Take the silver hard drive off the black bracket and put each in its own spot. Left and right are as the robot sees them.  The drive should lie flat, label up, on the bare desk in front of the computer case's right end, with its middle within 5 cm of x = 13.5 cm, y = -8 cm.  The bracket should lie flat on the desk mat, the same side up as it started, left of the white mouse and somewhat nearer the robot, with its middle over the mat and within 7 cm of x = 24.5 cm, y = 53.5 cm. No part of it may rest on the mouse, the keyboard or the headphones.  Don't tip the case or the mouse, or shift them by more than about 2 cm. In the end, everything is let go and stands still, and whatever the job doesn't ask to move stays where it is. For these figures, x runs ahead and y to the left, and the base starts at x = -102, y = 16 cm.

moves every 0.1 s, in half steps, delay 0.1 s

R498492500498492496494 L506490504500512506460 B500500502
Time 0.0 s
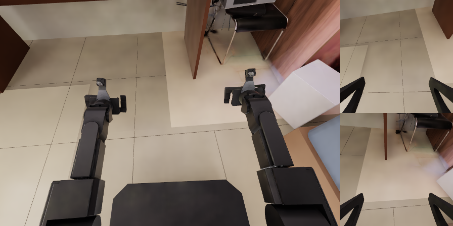C559 R572627355505551586599488501100e583606237 L436630346486555583599513508099e437606229

R500480500494486492494 L510480510501524512460
R504466502494480490500 L507468514503532518460
R508452504499476488500 L501458518505532522460
R506446506499474486500 L507450522507534522467
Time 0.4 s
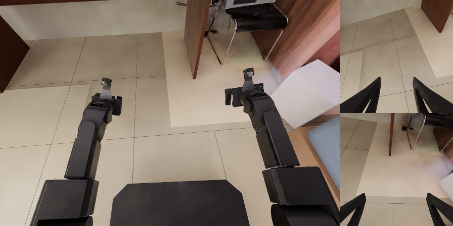C559 R570626354498555583598485512093e587605238 L440629347497555583597521490041e431605230

R502444508499474488500 L513448521507534522482
R500444508501474488500 L509450516505534522500
R502444508501474488500 L509448516505534524500
R500448504499474488500 L509446516505532524500
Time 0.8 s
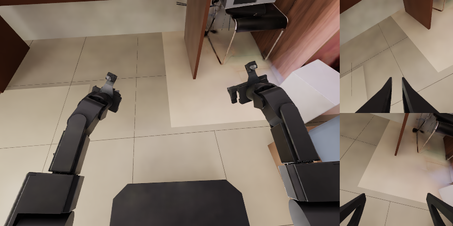C559 R570619354485560579592480533093e597600241 L445622349512554583586536465015e420599234

R502446504499474488500 L513446515505532524500
R500446504498474490500 L514448511505534524500
R502446504500474490500 L514448509505534524500
R500448504500474490500 L512444509505532524500
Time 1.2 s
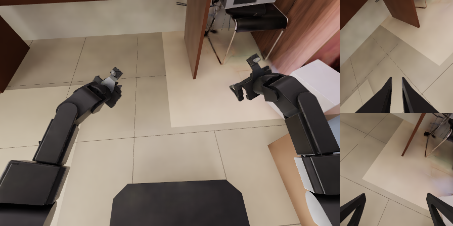C559 R568612353473563573583477550093e606595246 L449614350523556580569548446015e411593240

R502450502498474490500 L516444507505532524500
R500448502498472490500 L518442505505532522500
R504450500498474490500 L516444501505532522500
R506454500498474492500 L518442499505532524500
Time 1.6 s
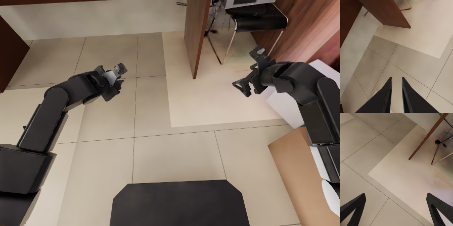C559 R567604352462566565571476566093e613588251 L454606350532559574547558433015e404585248

R504456498498474492500 L520442497505532524500
R508460500496476492500 L522440497503534522500
R508460500496476494500 L520442495503534524500
R508460500496476494500 L516440495505532524500
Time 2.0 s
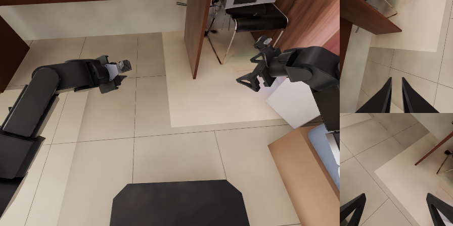C559 R565596351452568556558476578093e618582256 L460598349539564566523563425015e400578255

R510460498494476492500 L521440489503532524500
R508458498494476492500 L523440487501532524500
R508456498496476494500 L523438489503532524500
R508456498496476494500 L521440485503530524500
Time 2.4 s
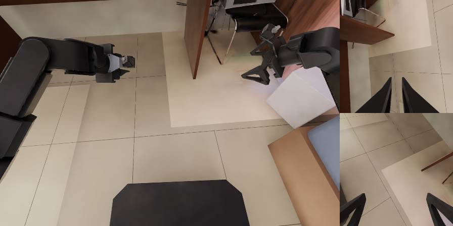C559 R563588349444570543541478589093e622573263 L466589346543571556494564423015e398569265

R508456496496476494500 L521440481503530524500
R508452496496476494500 L523440481503530524500
R508452494494476494500 L527438479501532524500e489410556
R506452492494476492500 L531438477501532524500e491394558
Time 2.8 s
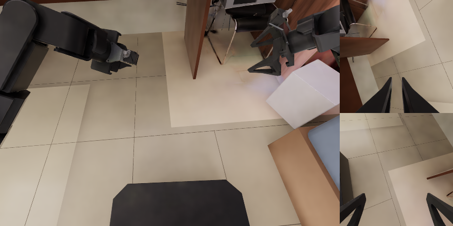C559 R561579346437572529522481596093e626564270 L471579341542579545467560427015e398558275

R506450492494478492500 L519442475503530530500
R504446490494478490500 L515444475503528530500
R507444488497478488500 L525444471501528528500
R505440486497478488500e519390531 L529440471501528528500e518364547
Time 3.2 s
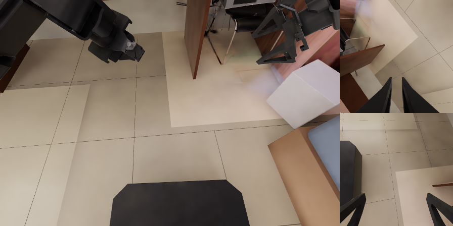C559 R559567342435575512501486599093e628547278 L477567334534587534440549437015e399535286

R503440484495478486500e517380529 L529442469501530530500e526354541
R509438480495480478500 L532442463502530532500
R503440482495482476500 L540444462502530532500
R495446478495482476500 L540446458500528534500
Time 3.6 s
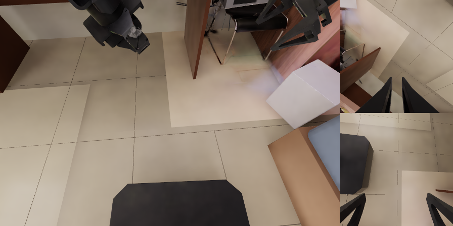C559 R558555338441581497485492599093e629527284 L483556327522594528421534449015e406509293

R495444478499484474500e489388516 L536442460502526534500
R491446474499486474500e485386511 L532444461502526536500
R495444472499486470500 L534446458502526536500e594360494
R495458476501488472500 L532450463504522534500e597368485
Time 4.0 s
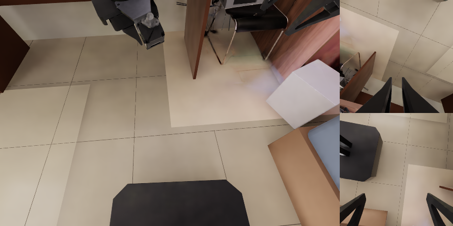C559 R557545335454588491477498597093e627510287 L489547319507597524409516462015e418487296

R489468479503490476500 L528450467506518532500
R487480483503492486500e484448501 L515474477501510520500
R496490490502494494500e492470498 L506490494502504508500
R504500494
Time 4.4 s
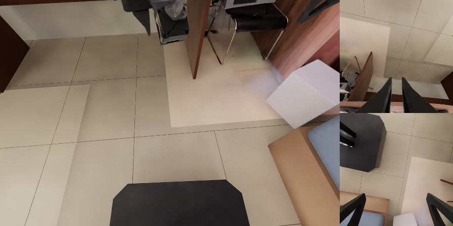C559 R556539332466593490473501596093e624499288 L493539314493596526404500472015e432469293

R502502496
hold
R502498496
R502498496
hold
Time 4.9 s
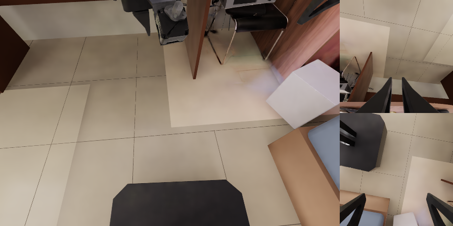C559 R556540332466593489472501596093e624498288 L493539314493596526404500472015e433469293

hold
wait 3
B505500499
B510500498
B515500498
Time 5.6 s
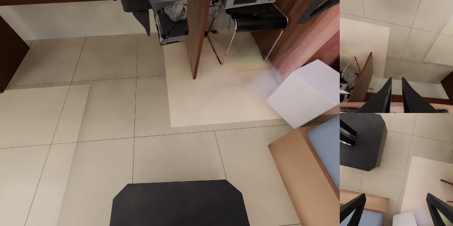C559 R556539331466594490472500596093e624498288 L493539314493596526404500472015e433469293

B519500498
B520500498
B520500498
B520500497
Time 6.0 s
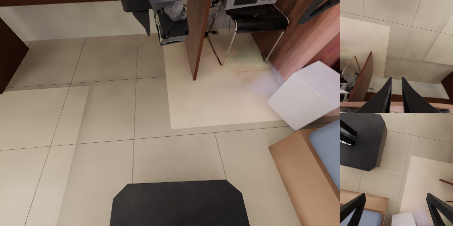C559 R556539331466594490472500596093e624498288 L493539314493596526404500472015e433469293

B520500497
B520500498
B520500498
B520500498
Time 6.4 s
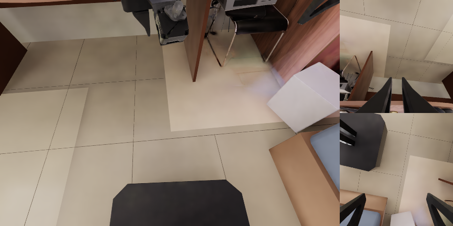C559 R556539331466594490472500596093e624498288 L493539314493596526404500472015e433469293

B520500497
B520500497
B520500497
B520500497
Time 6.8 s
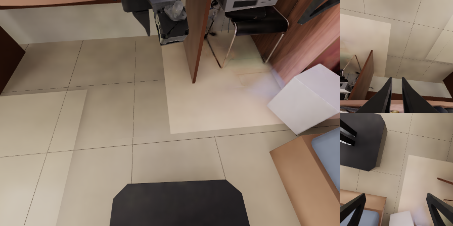C559 R556539331466594490472500596093e624498288 L493539314493596526404500472015e433469293

B520500498
B520500498
B520500497
B520500497
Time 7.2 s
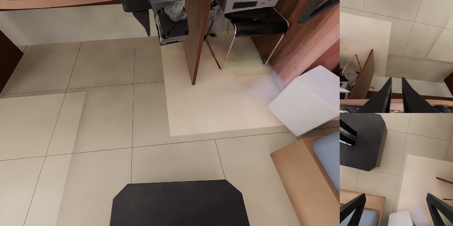C559 R556539331466594490472500596093e624498288 L493539314493596526404500472015e433469293

B520500497
B520500498
B520500498
B520500498
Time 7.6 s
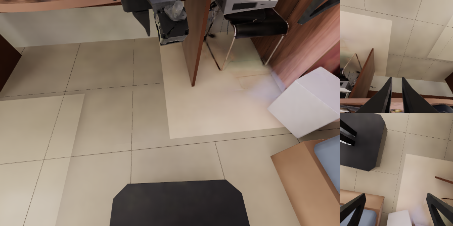C559 R556539331466594490472500596093e624498288 L493539314493596526404500472015e433469293

B520500497
B520500497
B520500497
B520499497
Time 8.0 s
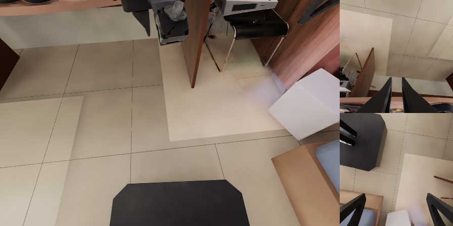C559 R556539331466594490472500596093e624498288 L493539314493596526404500472015e433469293

B520499497
B521499498
B521499498
B521499498
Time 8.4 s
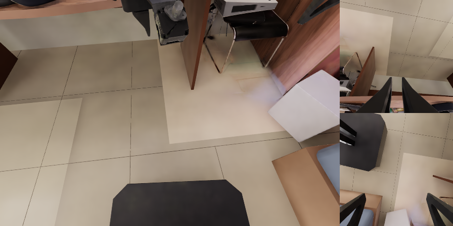C559 R556539331466594490472500596093e624498288 L493539314493596526404500472015e433469293

B520499497
B520499497
B520499497
B520499497
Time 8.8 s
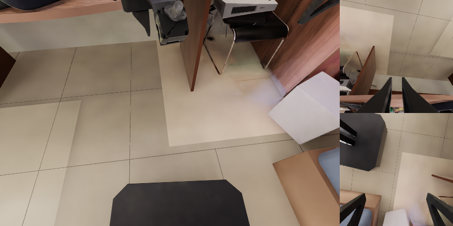C559 R556539331466594490472500596093e624498288 L493539314493596526404500472015e433469293

B520499498
B520500498
B520500498
B520499497
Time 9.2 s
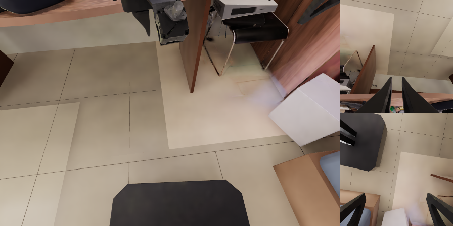C559 R556539331466594490472500596093e624498288 L493539314493596526404500472015e433469293

B520499497
B520499497
B520499498
B520499498
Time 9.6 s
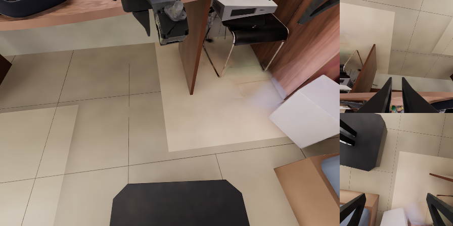C559 R556539331466594490472501596093e624498288 L493539314493596526404500472015e433469293

B520499497
B520499497
B520499497
B520499498
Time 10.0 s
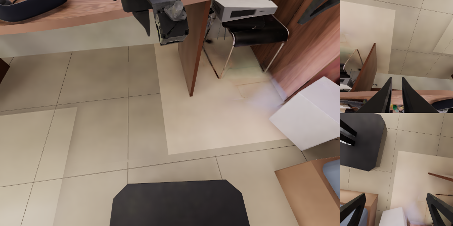C559 R556539331466594490472500596093e624498288 L493539314493596526404500472015e433469293

B521499498
B521499497
B521499497
B520499497
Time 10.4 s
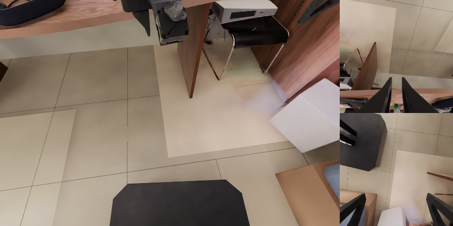C559 R556539331466594490472501596093e624498288 L493539314493596526404500472015e433469293

B520499498
B520500498
B520500498
B520500497
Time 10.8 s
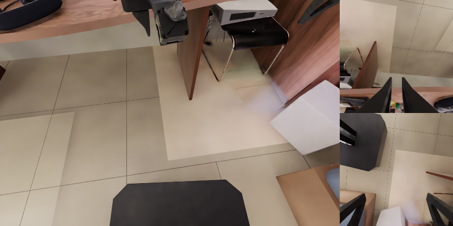C559 R556539331466594490472501596093e624498288 L493539314493596526404500472015e433469293

B520499497
B520499497
B520499497
B520499498
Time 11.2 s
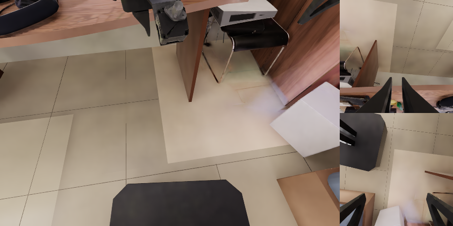C559 R556539331466594490472501596093e624498288 L493539314493596526404500472015e433469293

B520499498
B520499498
B520499497
B520499497
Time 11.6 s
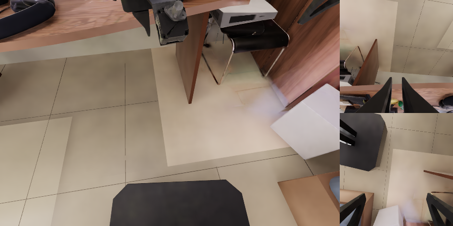C559 R556539331466594490472501596093e624498288 L493539314493596526404500472015e433469293

B521499497
B521499497
B521499498
B520499498
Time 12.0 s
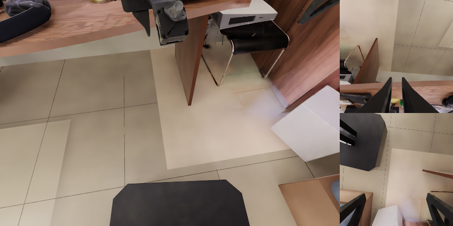C559 R556539331466594490472501596093e624498288 L493539314493596526404500472015e433469293

B520499497
B520499497
B520499497
B520499497
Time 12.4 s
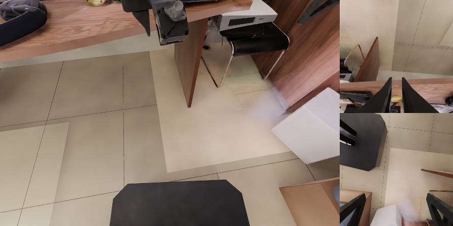C559 R556539331466594490472501596093e624498288 L493539314493596526404500472015e433469293

B520499498
B520499498
B520499498
B520499497
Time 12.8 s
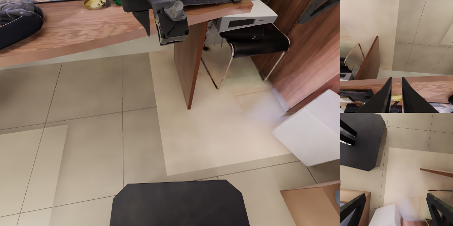C559 R556539331466594490472501596093e624498288 L493539314493596526404500472015e433469293

B520499497
B520499497
B520499497
B520499498
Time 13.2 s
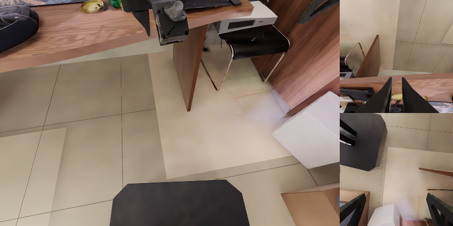C559 R556539331466594490472501596093e624498288 L493539314493596526404500472015e433469293

B521500498
B521500497
B521500497
B520499497
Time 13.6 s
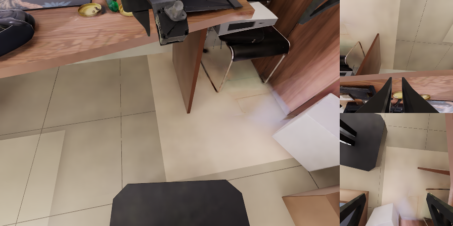C559 R556539331466594490472501596093e624498288 L493539314493596526404500472015e433469293

B520499498
B520499498
B520499498
B520499497
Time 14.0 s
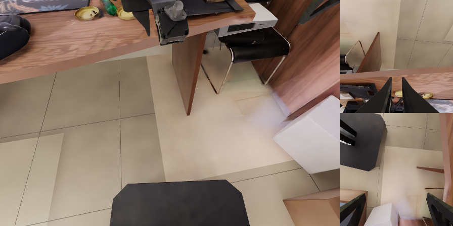C559 R556539331466594490472501596093e624498288 L493539314493596526404500472015e433469293

B520499497
B520499497
B520499497
B520499497
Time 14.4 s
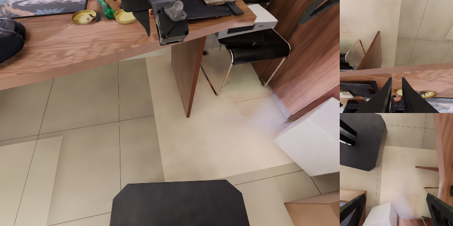C559 R556539331466594490472501596093e624498288 L493539314493596526404500472015e433469293

B521499498
B521499498
B521499498
B520499497
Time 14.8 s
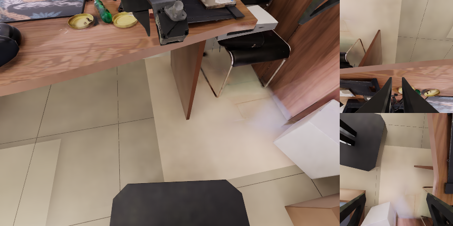C559 R556539331466594490472501596093e624498288 L493539314493596526404500472015e433469293

B520499497
B520499497
B520499497
B520499498
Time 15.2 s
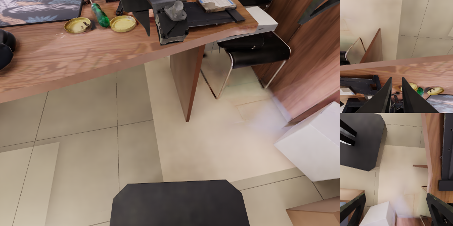C559 R556539331466594490472501596093e624498288 L493539314493596526404500472015e433469293

B520499498
B520499498
B520499497
B520499497
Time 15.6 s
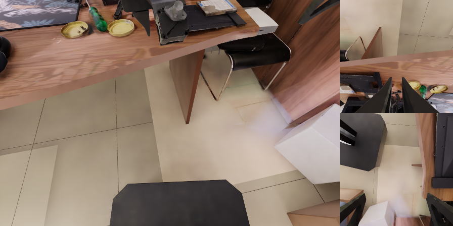C559 R556539331466594490472501596093e624498288 L493539314493596526404500472015e433469293

B520500497
B520500497
B521500498
B521499498
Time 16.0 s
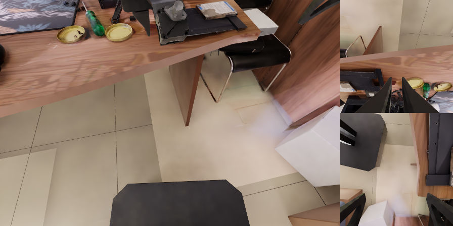C559 R556539331466594490472501596093e624498288 L493539314493596526404500472015e433469293

B521499498
B520499498
B520499497
B520499497
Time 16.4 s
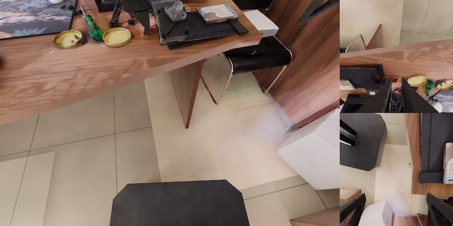C559 R556539331466594490472501596093e624498288 L493539314493596526404500472015e433469293

B520499497
B520499497
B520499497
B520499498
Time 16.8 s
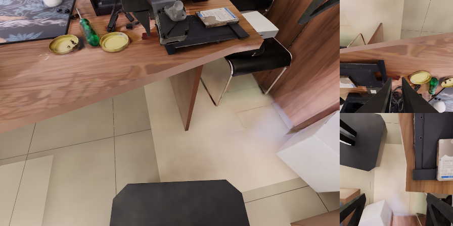C559 R556539331466594490472501596093e624498288 L493539314493596526404500472015e433469293

B520499498
B521499498
B516499498
B511499498
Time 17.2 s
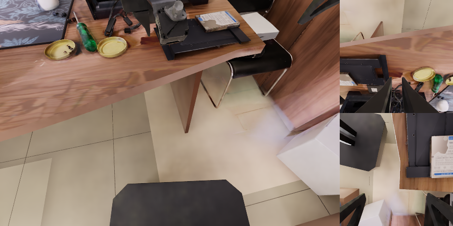C559 R556539331466594490472501596093e624498287 L493539314493596526404500472015e433469292

B506499499
hold
hold
hold
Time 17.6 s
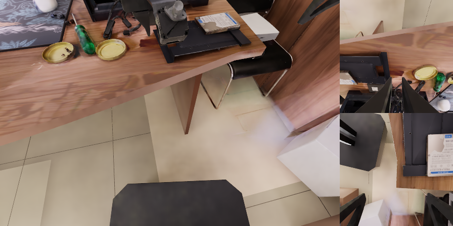C559 R556539331466594490472501596093e623498289 L493539314493596526404500472015e432470294

hold
R485506511 L491512520
R471512523 L482522537
R454518538 L479534555
R442524547e440484549 L473534563498494496500
R454518540498500500500e446474538 L478526551498492494500
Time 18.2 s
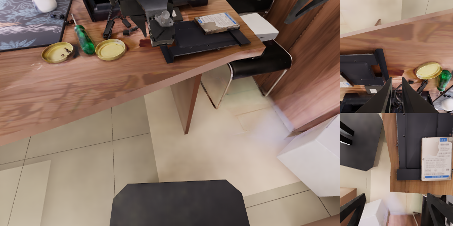C559 R550542335466594490471500596093e619498292 L490544321491596526403498475015e431476297

R464516542500500494500 L485512527498494498500
R458510548 L485510529
R452516548 L487512521
R465514528e453482524 L487510511
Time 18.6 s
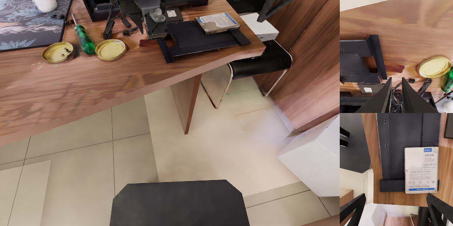C559 R541545343468594490470500595093e609496299 L488547328492596526404499473015e430478297

R475514525e459478518 L490508504
R489510529502502494500 L492508500e501480488
R481504531 L494508500e505472486
R475506523 L486494503
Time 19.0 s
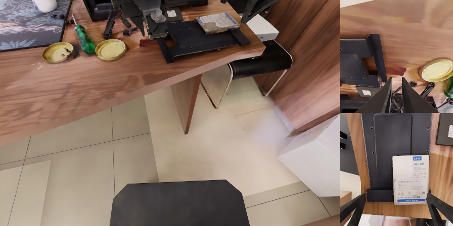C559 R536547348468594490470500595093e602494303 L487549329493597524404500471015e430477297

R481506519 L498490502
R489508514 Le511466484
R489510512e482496507 Le515458479
R487510511e478496509 L488494505506500506500
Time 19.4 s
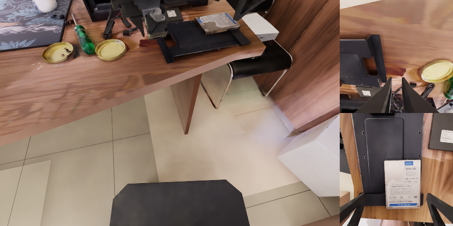C559 R533548350467594490470500595093e598494305 L487548329493597524405501470015e430474295

R489508514
R487502513500498500500 L502506498
R489502512 L502506498e525456479
R494502510 Le523458479
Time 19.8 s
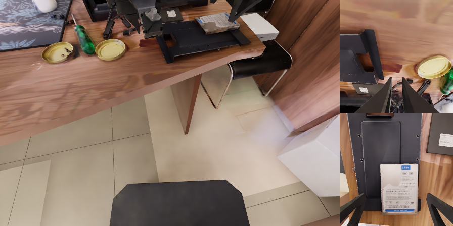C559 R531549352467594489469500595093e595494307 L486548329493597525405501470015e431471293

R498502506 L492492502504502506500
R500502504 L512502499
R498502504 L508508498
L504508496
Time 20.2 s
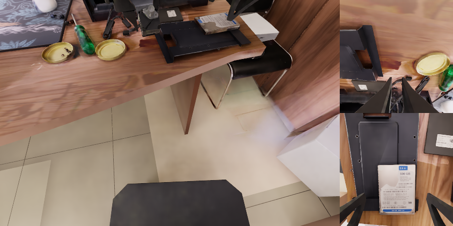C559 R531549352467594489469500595093e594494307 L485547330492596527405500470015e433466291

R498502502 L500506498
hold
hold
hold
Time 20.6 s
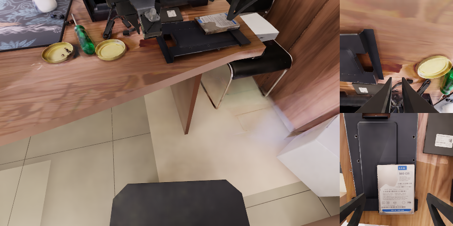C559 R531549353467594489469500595093e594494307 L486548329492596525405500470015e434466291

hold
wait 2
R498514500
R498528500
R496536498 Le515476487
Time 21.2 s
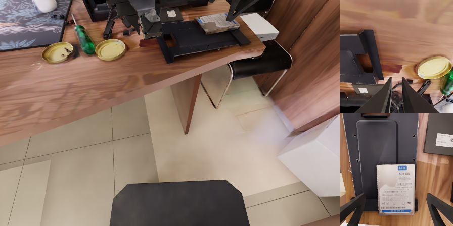C559 R531551353468594489469500595093e594495307 L486548329492596525405500470015e434466291

R494530496500498500500 Le519472485
R494518496 L494494502
R494514496
R494512494 L500504500
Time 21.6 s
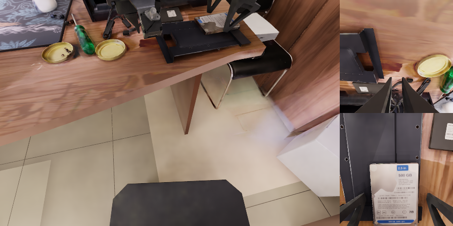C559 R531556353469595490470500595093e594499308 L486548329492596526404500470015e436463290

R494510494
R496502494500496502465 Le508488492
R496498494500498502465 Le508488492
R496498496500498502478 L494496502
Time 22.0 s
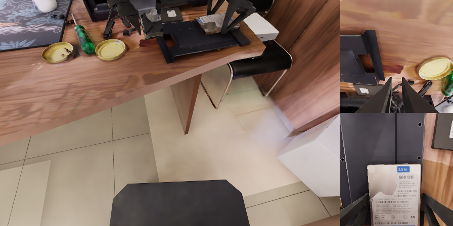C559 R531558353469594489469501595070e594501309 L485549329492597525405500470015e436463289

R496498496500498502489 L504496500
R496498496500498502489 L506498500
R496498496500498502489 L504498500
R498488496
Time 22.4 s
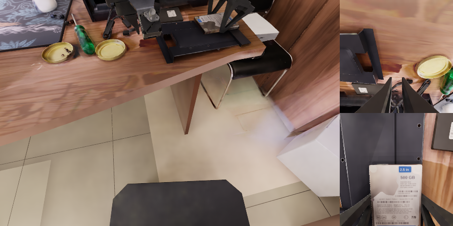C559 R530558353468594489469501595070e594501309 L486548329492596525405500470015e437462289

R500476498
R506460496502504500490 L510502502
R514446499504506498490 L520502507
R520436493504508498490 L532504509
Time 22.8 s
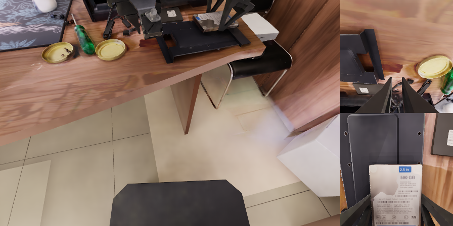C559 R529555351467593488469502595070e594499308 L487548329492596526404500471015e438461289

R532448498504512498490 L531504511
R532460494502512498490 L528508509
R522474495500508498490 L518508505
R518478493502506498490 L516512505496496498500
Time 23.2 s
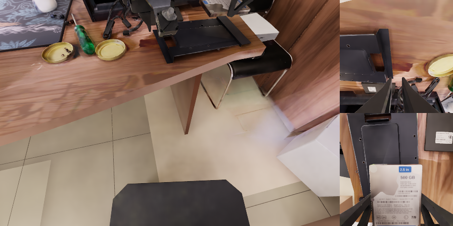C559 R532547350466594490476501597070e598492305 L492548331491596527404499472015e444461290

R516478495502508500490 L518514503494496498500
R522476493502508500490 L518516503494496498500
R522478497502508498490 L516518501494498498500
R516482497 L512516501
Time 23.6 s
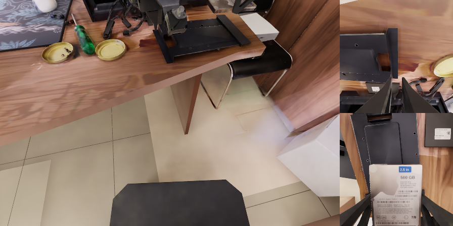C559 R534544349466594492480501598070e601490302 L495548332491596527404499471015e447461291

R516482497502506500490 L512518503
R518482495502508500490 L512520503
R520482495502506500490e513474481 L508522500
R514486499e505478486 L504518500
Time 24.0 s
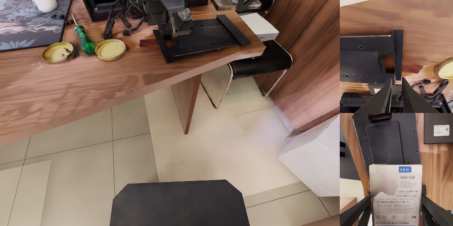C559 R536543348466594493484501599070e603488301 L497549333492596527404500472015e448462292

R510488502 L502514498
R506492502 L502512498
R504490502 L502512498
R504490502 L500512498
R504490502 L500512498
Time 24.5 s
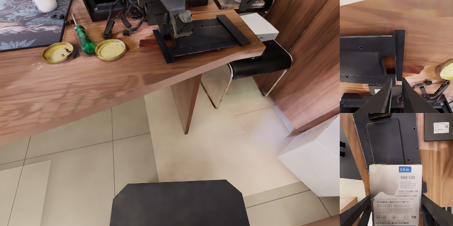C559 R537542348466594494484501599070e603487300 L497550333492596527404500472015e449462292

R504492502 L500510498
R504496502 L500506498
hold
hold
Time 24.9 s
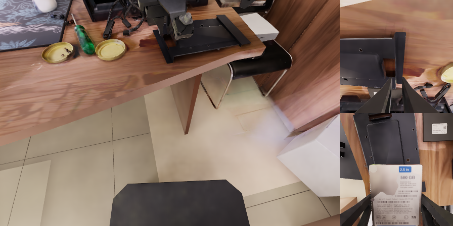C559 R537541348466594494485501599070e603486299 L497551332492596525404500471015e449463293

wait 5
L502506500500498500500
L502512500502496500500
L502512500
L502512498
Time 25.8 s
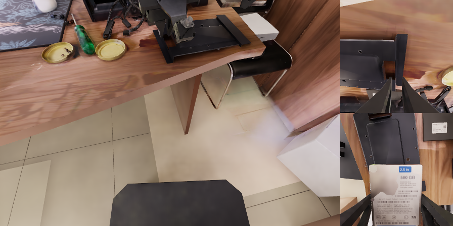C559 R537541348466594494485501599070e603486299 L497553333492596525405500469015e449464294

L504512500
L504512498498500502500
L502514498
L502514500e493518512
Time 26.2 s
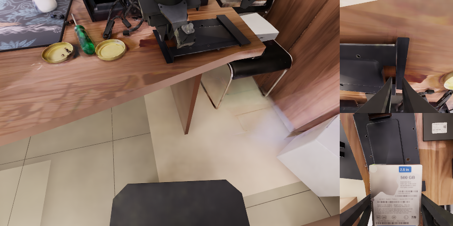C559 R537541348466594494485501599070e603486299 L498555333491596525405500469015e450465295

L500512498e489518512
L506512496
L502506502
L500506500
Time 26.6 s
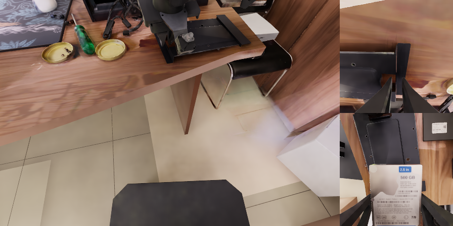C559 R537541348466594494485501599070e603486299 L497558332490596525405498469015e450468297

L500508500
L498510500
L498510500
L496514498
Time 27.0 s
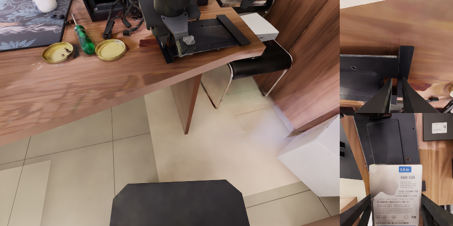C559 R537541348466594494485501599070e603486299 L498559333491596525405499469015e450469297

L500500500
L500500500500500500500
hold
hold
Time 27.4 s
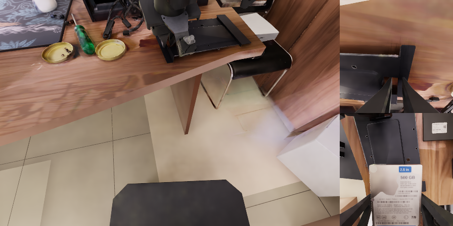C559 R537541348466594494485501599070e603486299 L498559333491596526405500468015e450469297

L500502498500500500485
L500502498500500500485
hold
hold
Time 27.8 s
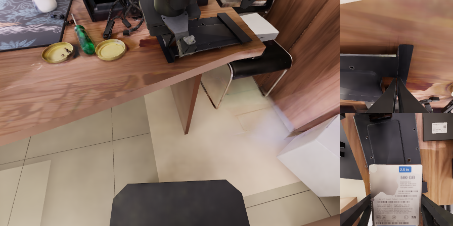C559 R537541348466594494485501599070e603486299 L498559333491596526405500468002e450469297

hold
hold
L500488500
L500476500
L500452500
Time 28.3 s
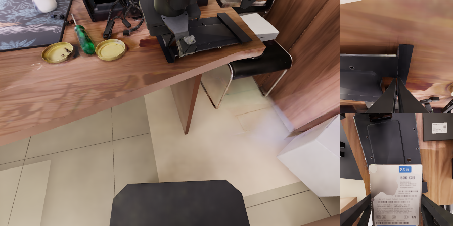C559 R537541348466594494485501599070e603486299 L498559333491596525405499468002e450468297

L502434504
L505440512508502498498
L505460516508500496498
L501478514506500498498
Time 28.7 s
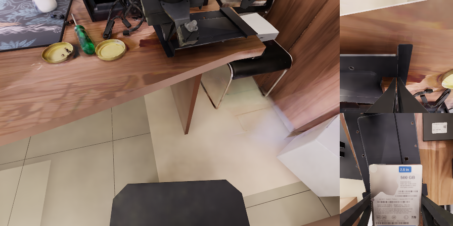C559 R537541348466594494485501599070e603486299 L498553331490597523405498469002e450465295

L501480512506500498498
L501480512506500498498
L502480510506498496498
L502482510506500498498
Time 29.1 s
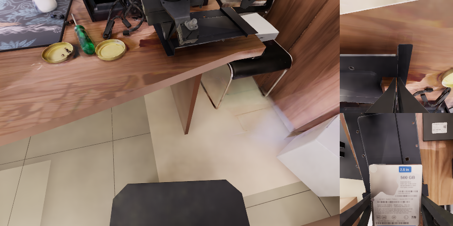C559 R537541348466594494485501599070e603486299 L498553332490597524405498469002e450465295

L502488504
L502494502
hold
hold
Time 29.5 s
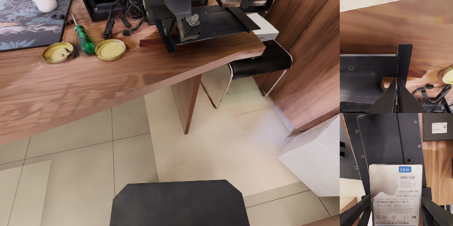C559 R537541348466594494485501599070e603486299 L499551332491596525405499469002e450464294

hold
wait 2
L478496497500502500498
L458494492500506500498
L433490483498510500498
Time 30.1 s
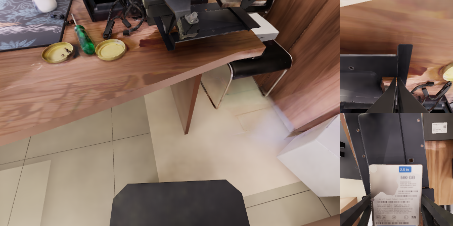C559 R537541348466594494485501599070e603486299 L496550333492596527404500471002e446464293

L421492476496512502498
L431494473496510500498e433486467
L433496475498510500498e440482461
L421494478500512506498
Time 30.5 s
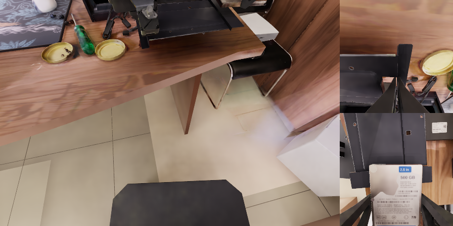C559 R537541348466594494485501599070e603486299 L484546331493596528402499479002e432463288

L415500474496510502498
L413502474496510502498
L417500476496510502498
L415502476496510502498
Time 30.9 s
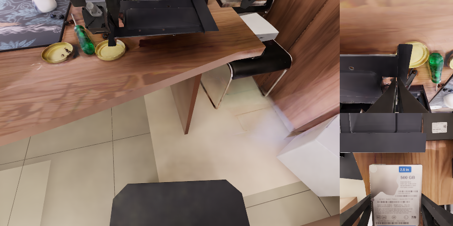C559 R537541348466594494485501599070e603486299 L471545329495596528401499487002e422461281

L445506479496504502498e443522477
L445508479496502502498e439528477
L449510484494512498498
L421514476492510500498
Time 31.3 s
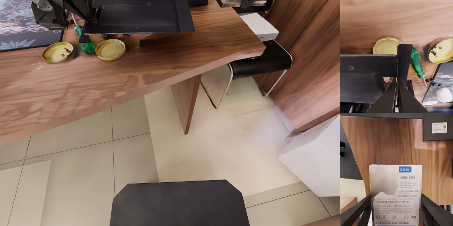C559 R537541348466594494485501599070e603486299 L458543327496596528400498495002e409463273

L439508483e445526467
L445504487498502500498e443536469
L447510487494510498498
L423516482492504500498
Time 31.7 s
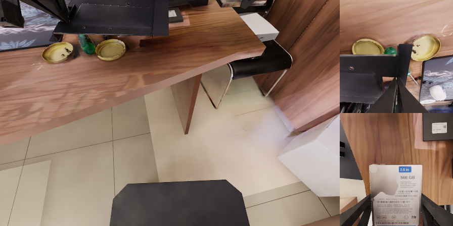C559 R537541348466594494485501599070e603486299 L447542327497596528400497501002e399467265

L412510490496500502498e436540447
L418502494498502500498e436550449
L424510492496502494498
L420514500
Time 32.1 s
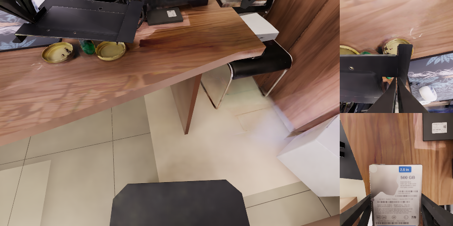C559 R537541348466594494485501599070e603486299 L434541326497596528400495505002e390472256

L416512502496498500498
L416502508e454558460
R498504500 L414502508498496498498e454566464
R498508500 L421514510496496492498
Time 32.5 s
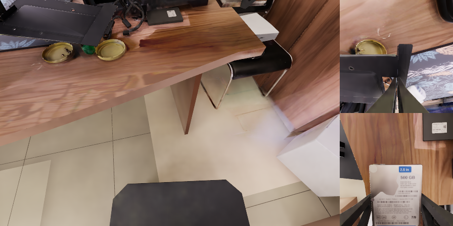C559 R537541348466594494485501599070e603486299 L419540327496596528401493508002e383478249

R498510502 L419516512496496498498
R496516502 L419512514e479544483
R494522502500500498490 L413516512496494498498e477548485
R492524500 L415520512496494494498
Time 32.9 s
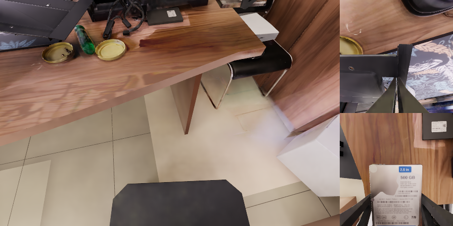C559 R538542349467594496485499599070e603486299 L405540330497596528401494510002e378486245

R490518498 L444512507498494498498
R490520498 L445512509498492498498
R488524499 L437516511
R488530499 L417518516496494498498
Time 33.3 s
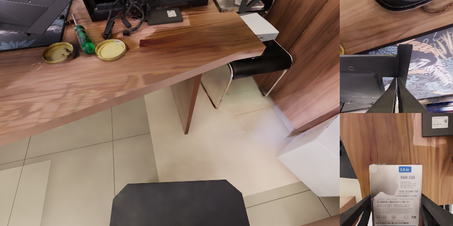C559 R538545349468595496486499599070e603488300 L393539334498596528401495510002e376490244

R488532499 L413520518496494498498e495522512
R486530501 L415524518494492500498e499520518
R484532499498498500490 L417524522496492498498
R484532499 L421522528498494498498
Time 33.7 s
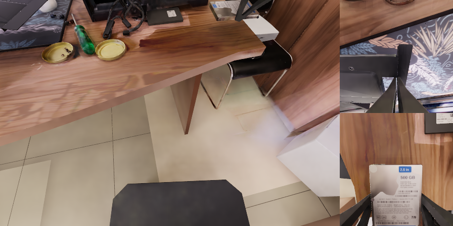C559 R538550350468595496486499599070e603491301 L377541338498596527400496509002e376492246

R482530499 L426526533498494498498
R484528499 L442526537
R486526499 L456538534
R488524499 L465548526
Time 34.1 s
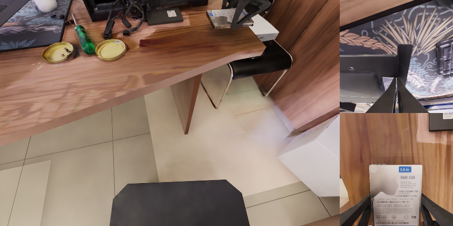C559 R537554350469595496485500599070e603493302 L365544343498596528400495507002e378493251

R488520499 L473552517494498500498
R488516499 L488536509
R488514499 L500534508
R488514499 L506538506
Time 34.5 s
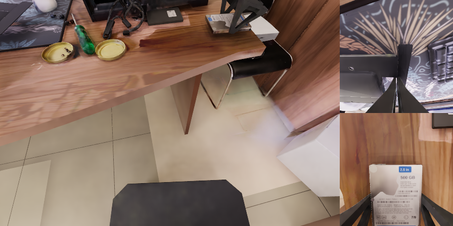C559 R537557350469595496485500599070e603495303 L359549346497596528400495506002e380494257

R488514499 L506544504494502498498
R488514499 L508540504494502498498
R488512499 L508534504
R488512499 L510532502e500518510
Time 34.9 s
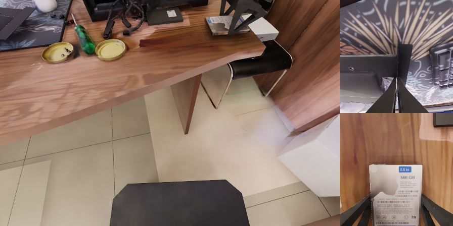C559 R537558350469595496485500599070e603496303 L358553347497596528400495506002e380496259

R490512500 L510534502e500518508
R490512500 L508532502
R490512500 L504526498
R488510499 L506522498
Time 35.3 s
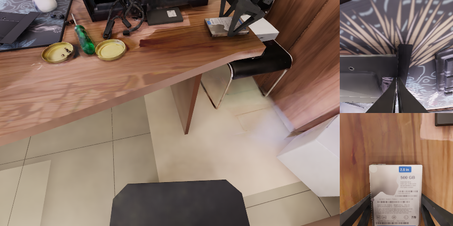C559 R537559350469595496485500599070e603496303 L358556347498596528400496506002e380497259

R490508500 L508518498
R490506500 L506518498
R490506500 L508518498
R490506500 L508518498
R492506500 L508512500
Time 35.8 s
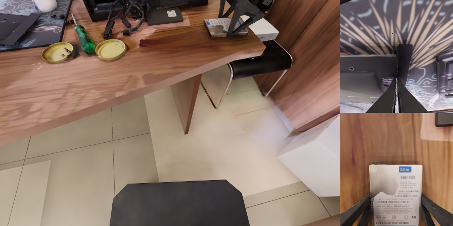C559 R536560350468595495485500599070e603497304 L358558347498596527400496506002e380498260

R496506500 L506506502
R498506500 L506504502
R498506500 L506504502
R498506500 L504502500
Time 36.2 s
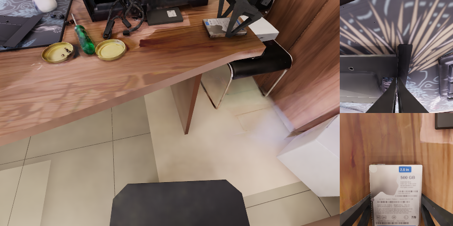C559 R535560350468595495485500599070e602497304 L358558347498596526400496506002e380498260

R498506498
R500506498
R500506498500500498520 L500502500500500500514
R500506498500500498520 L500502500500500500511
R498506496500500498516 L500502500500500500509
R500504494
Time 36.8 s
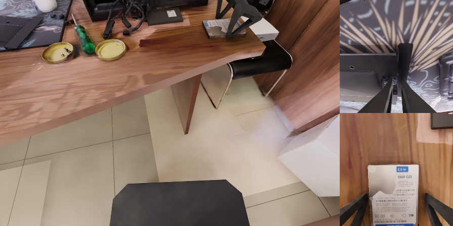C559 R535559351468595497486499599088e602497304 L359558347498596526400496506012e380498260

R500504494
R500504492
R500504492
R500488492 L500486498
R502474492 L500470498
R509444486 L502440494
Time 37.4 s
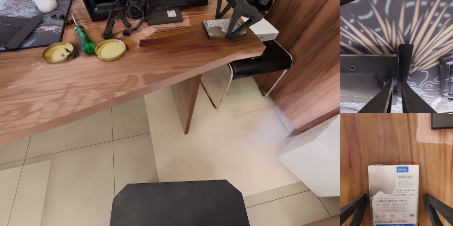C559 R535559351468595495487501599088e602495303 L359558346498597524400496506012e380497259

R517420485 L506412492
R531404479 L517398485508500498500
R547410472 L521402473506500498500
R551430470 L520422463
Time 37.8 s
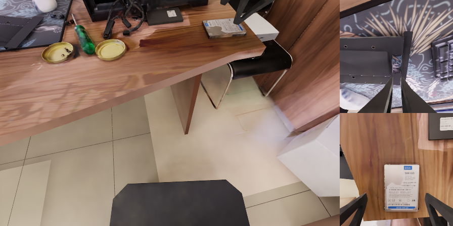C559 R537547347468595494485501599088e604489300 L362544345497597524400496507012e380494257

R543444472 L510438462506500498500
R523468479 L501466474
R512482491 L497480488
R508490494 L492490492
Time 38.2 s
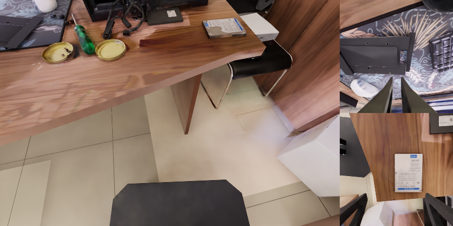C559 R543539344468595495486500599088e609484295 L366536341499597525400497508012e378491251

R506490496 L490490492
R506490496 L490490492
R506490496 L488490491
R506490496 L490492494
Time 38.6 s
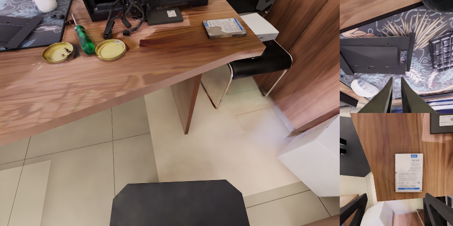C559 R543539343468595495485500599088e609484295 L365535340498597525400496508012e378491250

R506492498 L494496496
R504498500 L498496498
hold
hold
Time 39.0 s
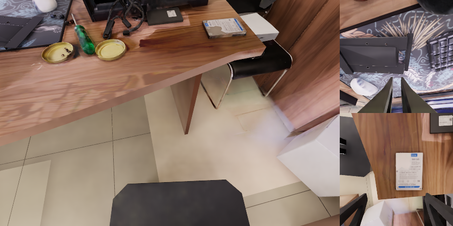C559 R543538343468595496485499599088e609483294 L365535340498596526400496507012e377492249

hold
hold
hold
hold
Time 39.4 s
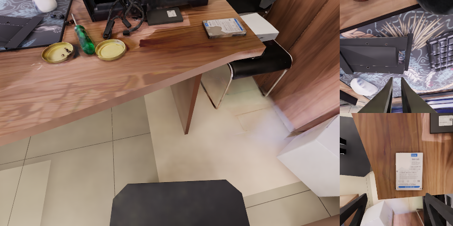C559 R543538343468595496485499599088e609483294 L365535340498596526400496507012e377492249

hold
hold
hold
hold
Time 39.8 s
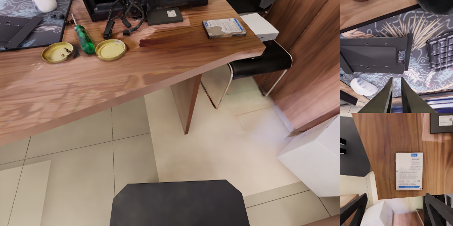C559 R543538343468595496485500599088e609483294 L365535340498596526400496507012e377492249

hold
hold
hold
hold
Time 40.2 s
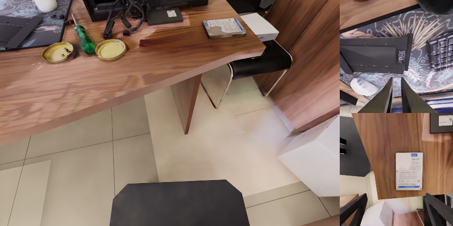C559 R543538343468595496485500599088e609483294 L365535340498596526400496507012e377492249

done
